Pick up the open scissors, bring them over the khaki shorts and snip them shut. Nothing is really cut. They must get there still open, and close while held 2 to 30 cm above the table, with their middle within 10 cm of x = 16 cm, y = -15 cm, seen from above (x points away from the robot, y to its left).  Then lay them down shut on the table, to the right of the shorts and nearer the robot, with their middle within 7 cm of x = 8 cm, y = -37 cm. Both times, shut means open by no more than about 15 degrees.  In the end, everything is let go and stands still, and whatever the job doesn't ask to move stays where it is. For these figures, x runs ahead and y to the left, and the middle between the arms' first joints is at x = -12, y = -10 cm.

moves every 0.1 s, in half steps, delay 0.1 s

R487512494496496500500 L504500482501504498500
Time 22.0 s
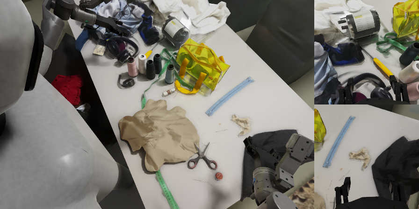C564 R586643283542560568584502446072e493631201 L459645424575559528535499406073e379626335

R473526490493490500500 L507500462499510497500
R467532489490484501500 L511500441498514496492
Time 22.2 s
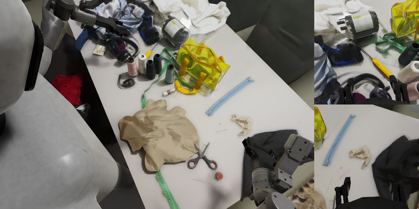C564 R585644282541561568585501448072e493631200 L460645421576559526533500406073e378626334

R470532488487482502500 L514500431499516494492e465494473
R477526488488486500500 L513502437499516494495e462490478
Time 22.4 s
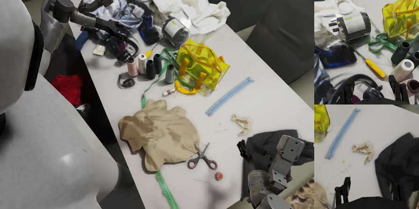C564 R582647281536564568588499453072e493630197 L461644415579557522528498404068e376626331

R477526488488486500495 L507506439500516500491
R473528490487484502495 L513502430499516497491
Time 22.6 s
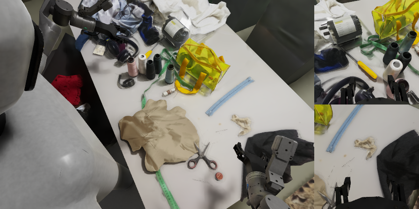C564 R579650280533567567591497458072e494628194 L462644409581556517522498403064e373625329

R476528490488484500500 L514502429499516494494
R478530491488484500500 L513502430498514496491e468488475
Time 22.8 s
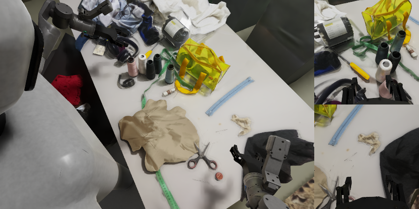C564 R576653279528570566593495465068e495626190 L464644400583554511515497401057e370625326

R476532490486484500500 L513500430498516496492e463482480
R476528490487484499500 L510506431501516498495
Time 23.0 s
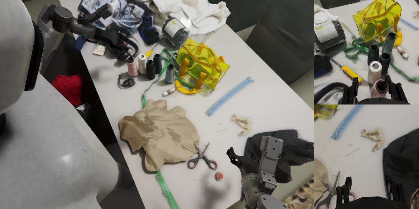C564 R574655278525572564595494469068e496625188 L465644395584553508511497401052e368624324

R476530490488484500494 L513504430499516497490
R476534490487484502494 L514502424499516494491
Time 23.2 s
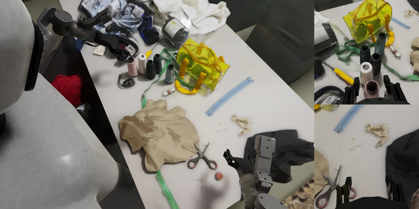C564 R571659277521575562597492476066e497623186 L467644387585552502504497400046e366623321

R479530489487484502500 L513502430499516494495e473484483
R478532491487482502500 L514502429498518496491e469478493
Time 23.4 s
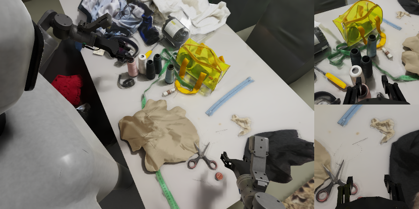C564 R570661276518578560598492481063e498622184 L468643381587550498500497400042e364623319

R474538489486480500500 L512506427499520497491
R482530491488486500500 L509504447499514497494
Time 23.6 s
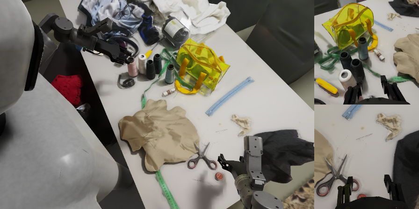C564 R567664275514580558599492488063e500620183 L470644374587549493493497400036e362621318

R480532490488484500494 L508502453498516496491
R476540490484478499494e535472482 L509500447497522493492e479478515
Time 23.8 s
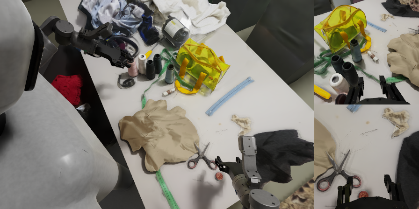C564 R565668274511583555599491493062e502619181 L471644369587548488488497401032e360620318

R485528493488486500500e531476484 L507502466498514496495e477474518
R490520494488486500500 L500510477500514500491
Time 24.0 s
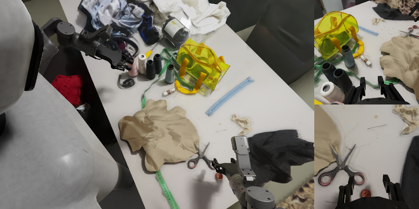C564 R563671273507585551600491500058e505616180 L472643365587545481481496402026e359618319

R487526494486480500500 L503504469499520494491
R489526495484476499495 L505502470497522493487
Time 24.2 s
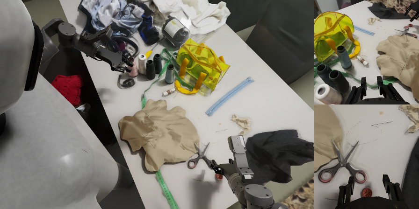C564 R562674273505588548599491506057e508615179 L472644362587544476475497403021e358617321

R490522496483476501495 L506502475499522494491e489474545
R495516497483476501500e560464506 L504500482500522493491e487466555
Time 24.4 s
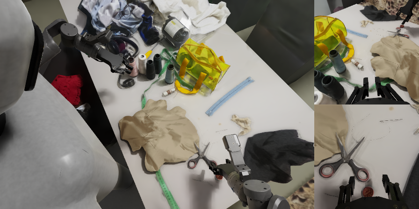C564 R560677272499591541598493518053e514612180 L473643358585540467465497406010e357615325

R497514498484476499500e561460507 L499506483500522496495
R502508497488486497500 L499506490499514497500
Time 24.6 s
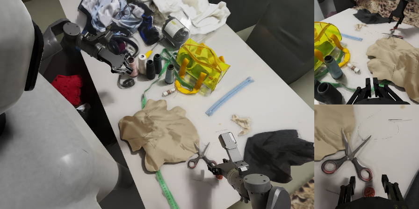C564 R559678272496593537597494524053e518610181 L473643357584539462460498409004e357613329

R498506499489486498500 L503500492499514497496e498476541
R497508498486480500500 L503500488499520494500e499466554
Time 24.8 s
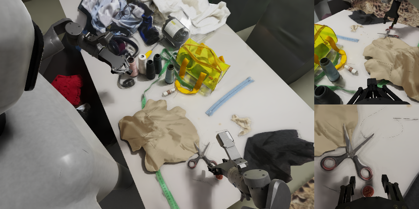C564 R559679271495594533595495530053e522607182 L473643356582538458455498411000e357612332

R500504500491486499500e538474512 L500506493501514498500
R503504502491486499500e539470513 L500504493499512497500
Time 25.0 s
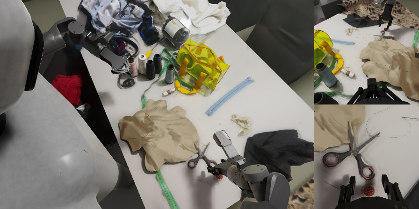C564 R558680271492596528593497536053e525606183 L473643354580536452449499414000e357609337

R503508492482480498500 L502500489499516494500e506476539
R501506498487484499500 L503500495499512497500e501466540
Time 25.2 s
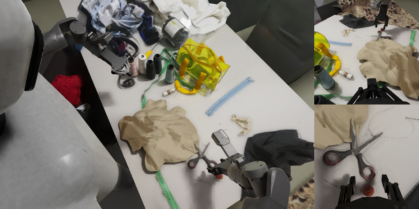C564 R558681271491597523591498541053e528603185 L473643353578534448445499416000e358608339

R500504504494490499500 L499506494502506501500
R498504503e516484505 L500502496
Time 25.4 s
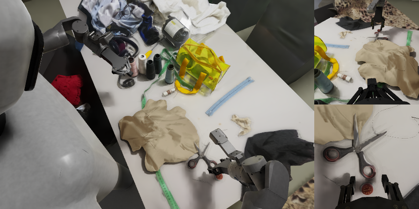C564 R558682270491598519589500546053e531603187 L474643353577534446442500418000e358605343

Re513482501 Le499490509
R507498497 Le499490509
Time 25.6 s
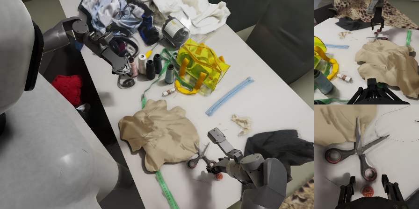C564 R558682271490598518588500547053e532602188 L474643353577534445442500419000e358604343

hold
hold
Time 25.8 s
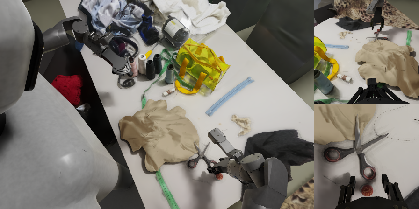C564 R558682271490598518588500547053e533601187 L474643353576534445442500419000e358603344

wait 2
R500506500
R498510503
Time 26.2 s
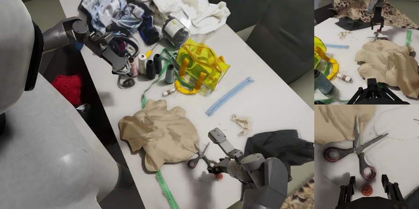C564 R558682271491598518588500547053e533601188 L474643352576534445442500419000e358603344

R497512505502498501500
R496512507e511490505
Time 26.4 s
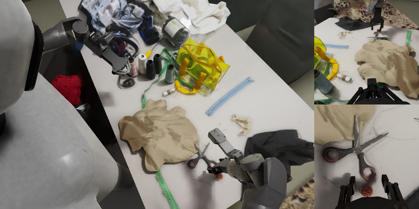C564 R558683271491598518588500547053e533601188 L474643352576534445442500419000e358603344

R497514505500498500500e515486507
R502512501
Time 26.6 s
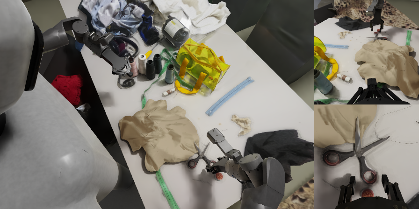C564 R557684272490598519588500548053e533600188 L474643352576534445442500419000e358603344

R499512502
R498512503500498500500
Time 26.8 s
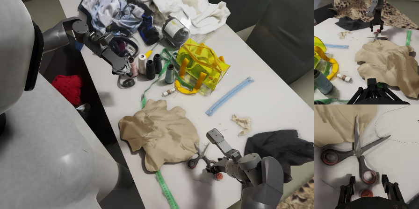C564 R558686272491598518588500548053e534600189 L474643352576534445442500419000e358603344

R497512505
R497512505e508492505
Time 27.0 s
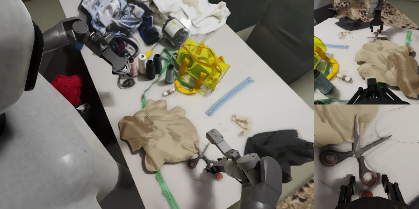C564 R558687272490598518587500549053e534600189 L474643352576534445442500419000e358603344

R498510503e510490504
R504508498
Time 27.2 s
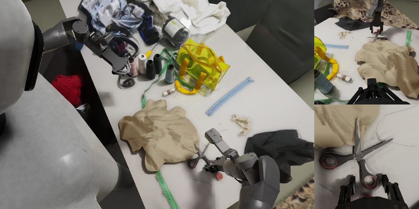C564 R557688272490598518587500549053e535600190 L474643352576534445442500419000e358603344

R502506501
R499508502
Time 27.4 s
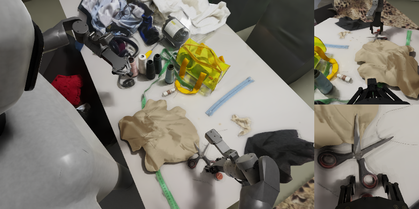C564 R558689272490598518587500549053e535599190 L474643352576534445442500419000e358603344

R498508503
R496510502
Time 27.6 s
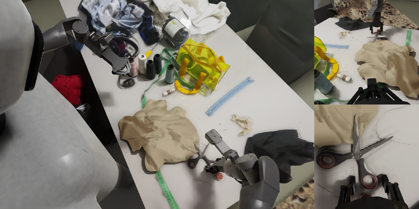C564 R558689272490598518587500549053e535599190 L474643352576534445442500419000e358603344

R497510501
R500500500
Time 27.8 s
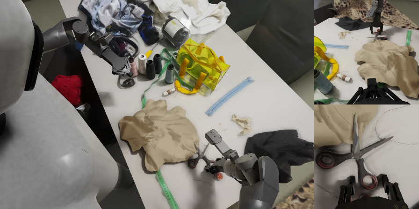C564 R558689272490598518587500549053e535600190 L474643352576534445442500419000e358603344

hold
R500500500
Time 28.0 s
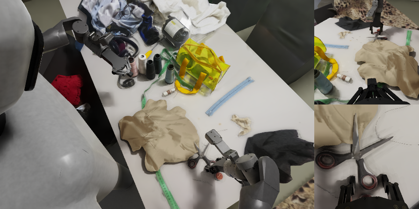C564 R558689272490598518587500549053e535600190 L474643352576534445442500419000e358603344

hold
R500500500500500500460
R500500500500500500460
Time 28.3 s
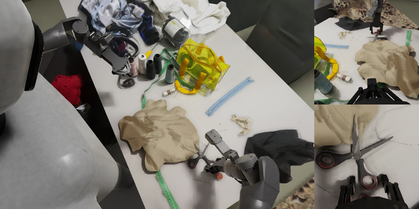C564 R558689272490598518587500549047e535600190 L474643352576534445442500419000e358603344

R500500500500500500460
R500500500500500500467
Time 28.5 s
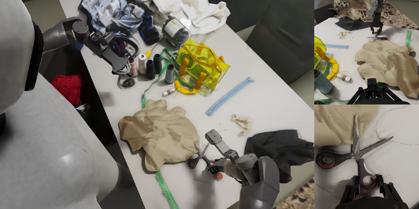C564 R558689272490598518587500549035e535600190 L474643352576534445442500419000e358603344

R500500500500500500467
R500500500500500500467
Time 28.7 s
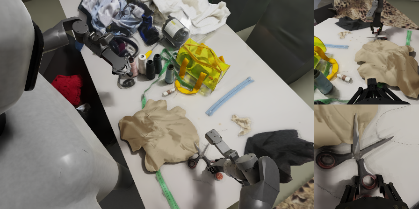C564 R558689272490598518587500549035e535599190 L474643352576534445442500419000e358603344

R500488500
R500476500
R501460503
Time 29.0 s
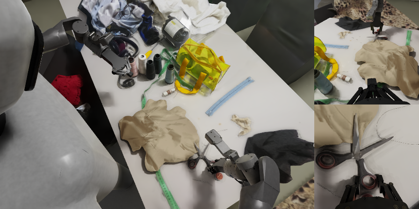C564 R558688272490598517587500549034e535599190 L474643352576534445442500419000e358603344

R501450503
R502452504
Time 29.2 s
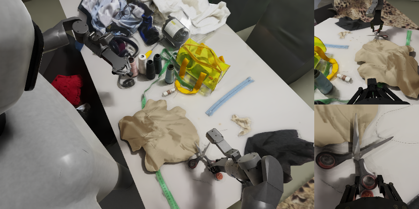C564 R557684272490598517587500549034e536597189 L474643352576534445442500419000e358603344

R503460502
R501478503e509478496
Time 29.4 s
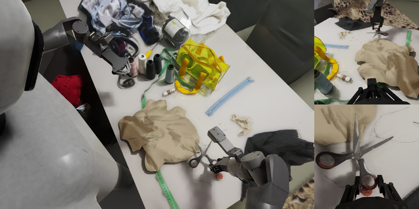C564 R558680272490598517587500549034e536595188 L474643352576534445442500419000e358603344

R501490503e508484498
hold
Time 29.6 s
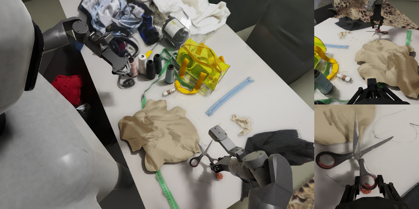C564 R558678272490598518587500549034e537594188 L474643352576534445442500419000e358603344

hold
hold
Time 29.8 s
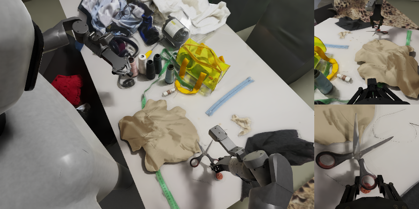C564 R558678272490598518587500549034e538593188 L474643352576534445442500419000e358603344

hold
R491484506 L510504485
R483468513503502502490 L520508468
R475460517506504501490 L529510450
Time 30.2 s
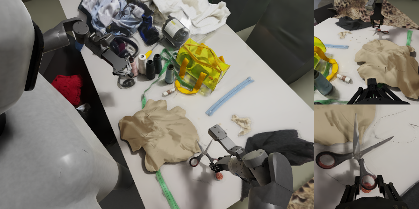C564 R557676273490598518588500548034e538593187 L475644351576535446442500419000e358604344

R474462519506504501490 L535510439e506504501
R478470517 L532506449e506502506
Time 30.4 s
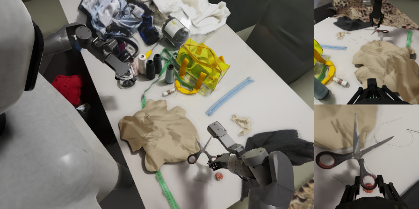C564 R554672275490597520588500547034e538592186 L478646345577534446442500418000e358605343

R477472518503504502490e507484497 L529508450
R471470524506506501490e507484497 L535510444
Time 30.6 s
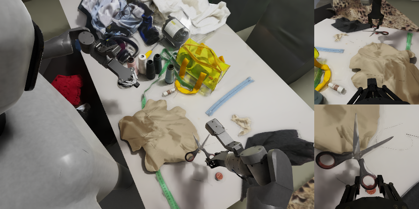C564 R551669276489597522589500546034e538591186 L481647340576535446442500419000e359605343

R475476517 L532506449
R471478520505502503490 L533506450
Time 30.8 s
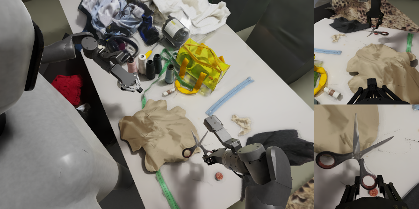C564 R548666279489597524590500544034e538589186 L484648335576535446442500419000e360608342

R465478526505504503490 L538508446
R471482524506502501490 L532504449
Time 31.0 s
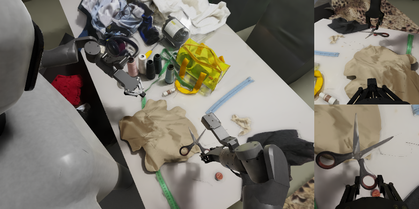C564 R546664280488596525590500543034e538590186 L488649330576535446442500419000e362610341

R465484526506502501490 L533504450
R463484526505504503490 L539508444
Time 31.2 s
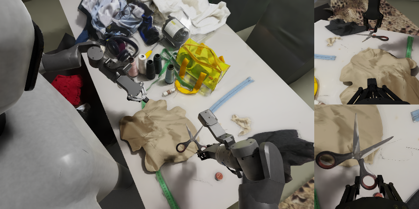C564 R543662283488596527591499542034e538591187 L491650325576535446442500419000e363613340

R463486526505502503490 L533504450
R467488527506504501490 L535504451
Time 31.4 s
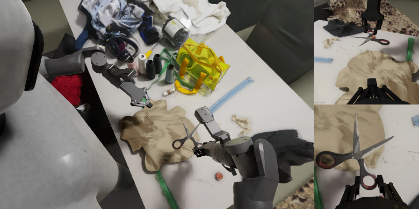C564 R539661285488595528591500541034e538592187 L494651319576535446442500419000e366616338

R460488530507504504490 L540506447
R464490524505502503490 L535502451
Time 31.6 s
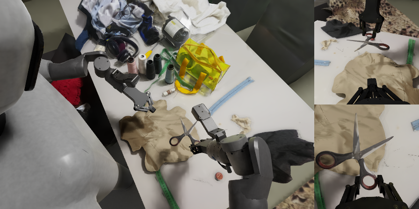C564 R536660288488594530592500539034e538594188 L498653314576535446442500419000e368618337

R469492523 L534502453e529532476
R466494524503502502490 L539506449e536534473
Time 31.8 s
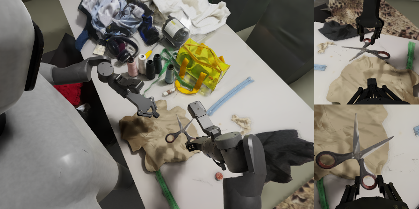C564 R532659290487594532593500538034e537596190 L502654308576535446442500419000e372622334

R466494524 L517506450
R472496518 L491510454
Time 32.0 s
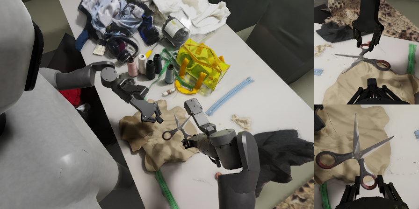C564 R529659292487594533593500537034e537598191 L504654304576534446442500419000e373624332

R479498515 L489512458
R483498513 L499512460
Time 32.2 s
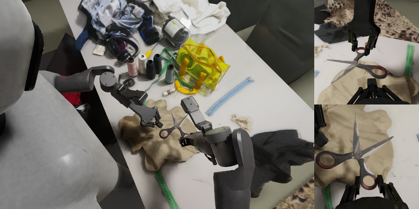C564 R527658293487594533593500537034e537599192 L503655300577534446442501419000e373624330

R485498512e507498511 L509508466
R489498510e506496509 L513506471
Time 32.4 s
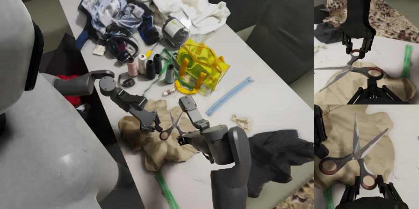C564 R525658295486593533593501537034e537600193 L504656296576534445442501419000e373625329

R495498504 L512506484
R495498504 L514504490
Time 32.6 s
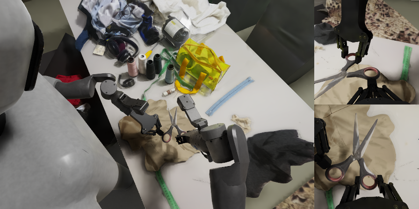C564 R524658295486593533593500537034e538599194 L505657293576534445442500419000e374626328

R495498504 L516504493
R496498502 L516502493
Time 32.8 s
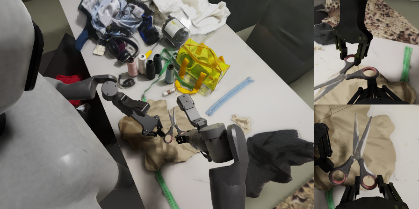C564 R524658295486593533593500537034e538599194 L506657292576534445442500419000e375627327

R499500502 L512502496
L512502496
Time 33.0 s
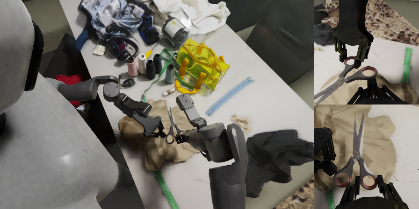C564 R523658296486593533593500537034e538598195 L507657292576534445442500419000e376628327

L514502497
R499500502 L514502497
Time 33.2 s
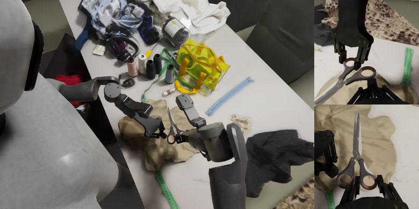C564 R523658296486593533593500537034e539598195 L508658291576534445442500419000e377628327

L513502498
R496500502 L508500498
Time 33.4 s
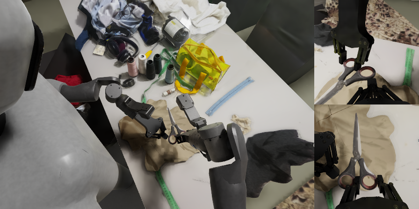C564 R524658296487594533593500537034e539597195 L509658291576534445442500419000e378629326

R493498503 L506500499
R492498502
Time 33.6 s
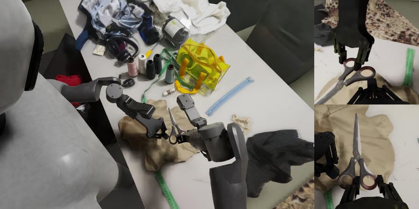C564 R524658296488594533593499537034e539597195 L509658291576534445442500419000e378629326

R492498502
R492498502
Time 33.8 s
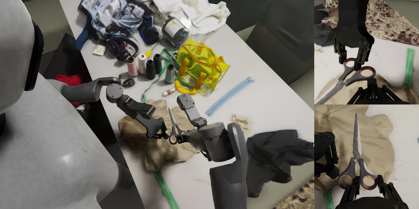C564 R525658296488594533593499537034e539597195 L509658291576534445442500419000e378629326

R491498504
R491498504
R492498502
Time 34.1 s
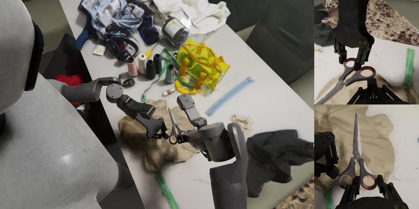C564 R525658296488594533593499537034e540597195 L509658291576534445442500419000e378629326

R498498485 L495496504
R502498466500498500490 L489492510
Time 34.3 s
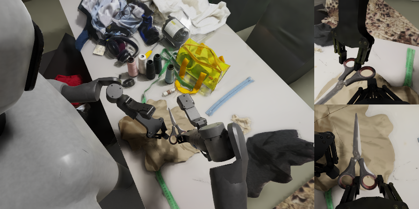C564 R524658295487594533593500537034e539596194 L509658291576534445442500419000e378629326

R513502445497500498490 L486494515
R522504434495500497490 L486494515
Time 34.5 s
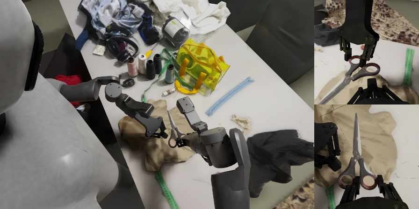C564 R524658291486594533592500538034e539593190 L508657292576534445442500419000e377628327

R524506439 L490496513
R522508438495502497490 L491496511
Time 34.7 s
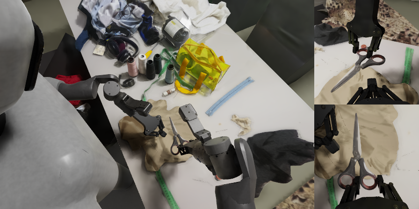C564 R526658285487594531592500538034e538589185 L507657293576534445442500419000e376627327

R525510433495502497490 L490494513
R523508441495502497490 L490496513
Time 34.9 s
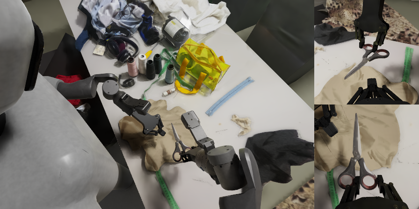C564 R528659279487595530592500538034e536584180 L506656294576534445442500419000e375627328

R522512438495502497490 L492496514500500500514
R522516434495500497490 L489496514500500500509
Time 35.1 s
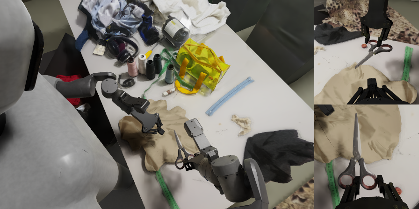C564 R530660273488595529592500538034e535578176 L505656295576534445442500419001e374626328

R523518437493502496490 L492496514500500500506
R521520440495502497490 L492496514500500500505
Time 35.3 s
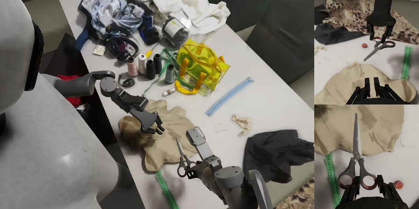C564 R532661266489596527592500538034e534572173 L504655296576534445442500419009e373625329

R521526436494502499490 L492496514500500500506
R522528438494502499490 L492496514
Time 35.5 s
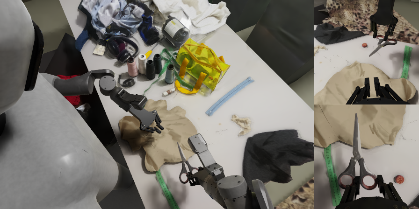C564 R533663261489596526592500538034e533566171 L503655297576534445442500419012e372625330

R520534444495502497490 L492496514502500501508
R520542442495502497490 L490496515502500501507
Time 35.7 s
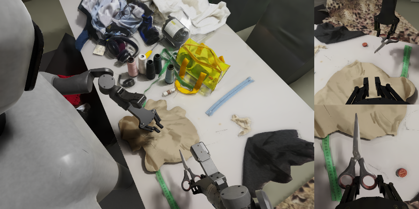C564 R535666255490596525592500538034e532561170 L502655299576534445442500419015e371624330

R517540447494502499490 L492496514500500500505
R515548453492502497490 L492498514500500500509
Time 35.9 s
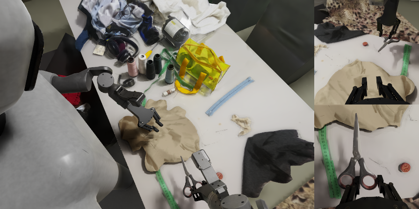C564 R536670250490597523592500539034e532559170 L501654300576534445442500419020e371623331

R516558458495502497490 L490498515500500500508
R508546472 L494498513500500500505
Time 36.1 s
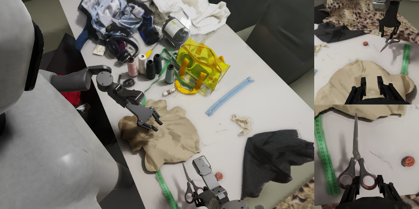C564 R538675246492597521592500539034e532560170 L500654301576534445441500419026e370623331

R505542480496502500490 L494498513500500500508
R506548487 L492496514500500500507
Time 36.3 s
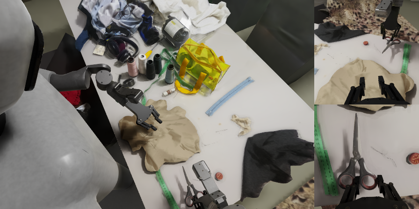C564 R539679243492598520592500538034e532562170 L500654302576534445441499419030e369622332

R503546488 L490498515502500501512
R503538492 L493496515501500498508
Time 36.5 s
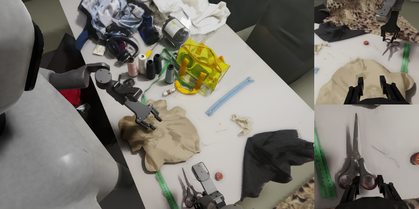C564 R539684242492598519592500539034e532565170 L499653303576534445441499419036e369621332

R504528498 L493496515501500498512
R503520499 L493500515500500500509
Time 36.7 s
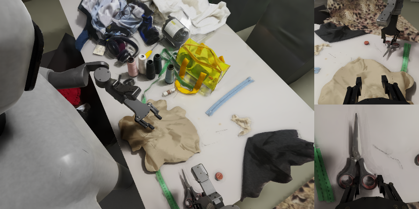C564 R539687241492598519592500538034e532568171 L498653305576534445441500419043e368621333

R504510500501502498514 L494500513500500500505
R507504500501502498509 L494500513
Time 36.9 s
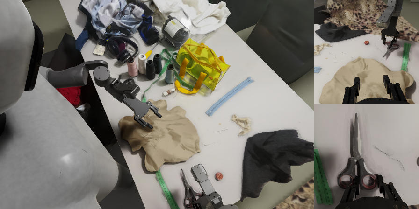C564 R539689241492598519592500538035e532569171 L498652306576534445441500419049e367620333

R507502500500502500506 L494500513
R507500500 L493500515
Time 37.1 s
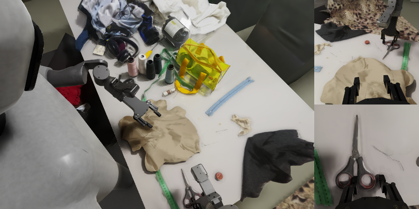C564 R539689241492598519592501538043e532569171 L497652307576534445441500419050e367619333

R508488503 L494500513
R508478503 L494500513
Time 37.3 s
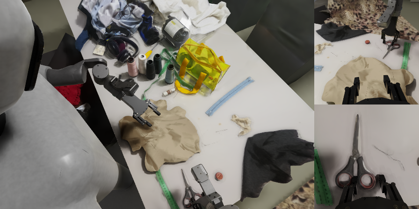C564 R539689241491598519593501538043e532569171 L496652308576533445441500419050e366619334

R512456500 L495500511
R513442498 L495500511
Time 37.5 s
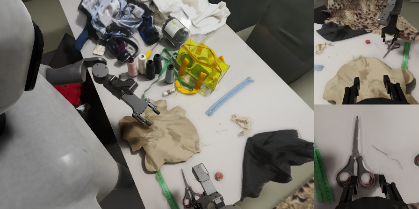C564 R539686242491598519593501538043e532567170 L496652309576534445441500419050e366618334

R514458500 L497500508
R516466501499500497510 L497500508
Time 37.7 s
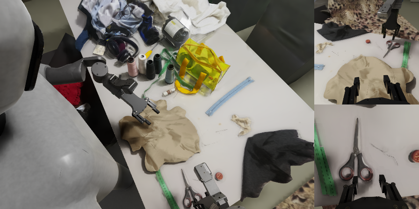C564 R540680242491598519593501538043e532562170 L496652309576534445441500419050e366618334

R515464502499500497510 L497500505
R520466503500502496506 L497502505
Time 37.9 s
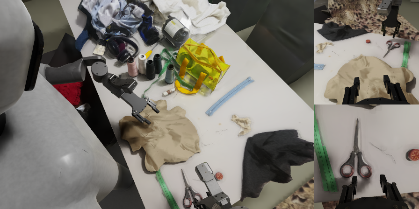C564 R541677242491598519592501538048e532560170 L495652310576534445441500419050e366618334

R515472502 L499502506
R513478501 L500500504
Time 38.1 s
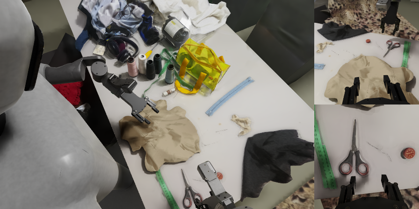C564 R542674242492598519593501538052e531557170 L495652310576534445441500419050e365618334

R513482501501500498507 L500500504
R512486500501500498507 L500500504
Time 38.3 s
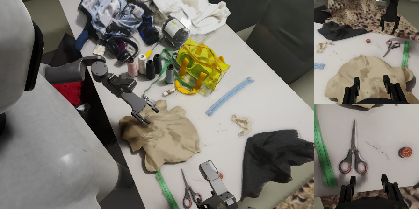C564 R542672242492598519593501538053e531556170 L495652310576534445441500419050e365618335

R513486501 L500500504
R511486502
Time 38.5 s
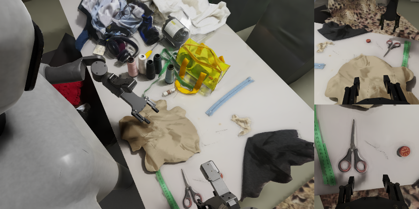C564 R543671242492598519592500538058e531555170 L495652310576534445441500419050e365618335

R511486502
R510486504
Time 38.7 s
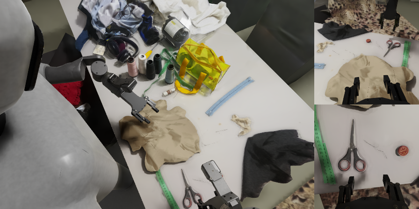C564 R544669242492598519592500538058e530554170 L495652311576534445441500419050e365618335

R510492504
R508496503
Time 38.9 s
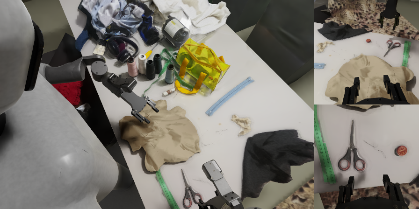C564 R544668242492598519592500538058e530553170 L495652311576534445441500419050e365618335

R506498499
R507500500
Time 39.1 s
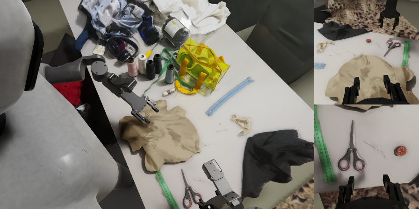C564 R544668242492598519592500538058e530553170 L495652311576534445441500419050e365618335

R506500501
R504500500
R504500500
hold
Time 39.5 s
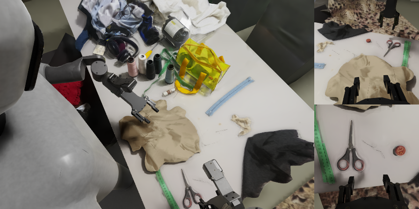C564 R544668242492598520592500538058e530553170 L495652311576534445441500419050e365618335

hold
hold
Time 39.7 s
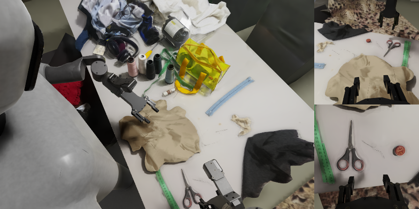C564 R545668242492598520592500538058e530553170 L495652311576534445441500419050e365618335

hold
hold
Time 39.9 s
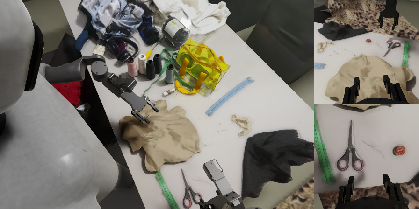C564 R545668242492598520593500538058e530553170 L495652311576534445441500419050e365618335

hold
hold
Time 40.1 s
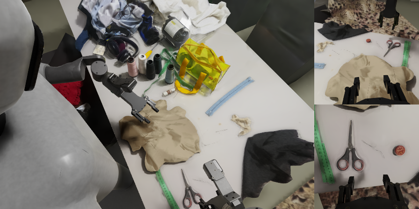C564 R545668242492598520593500538058e530553170 L495652311576534445441500419050e365618335

hold
hold
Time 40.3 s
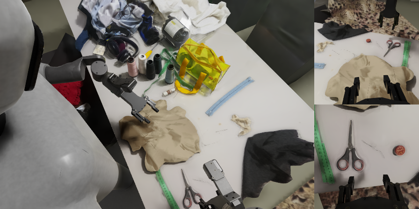C564 R545668242492598520593500538058e530553170 L495652311576534445441500419050e365618335

hold
hold
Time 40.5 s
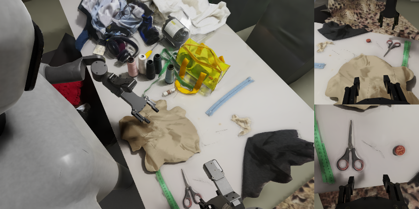C564 R545668242492598520593500538058e530553170 L495652311576534445441500419050e365618335

hold
hold
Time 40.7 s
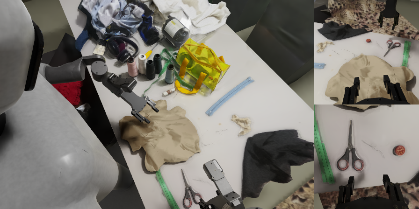C564 R545668242492598520593500538058e530553170 L495652311576534445441500419050e365618335

done
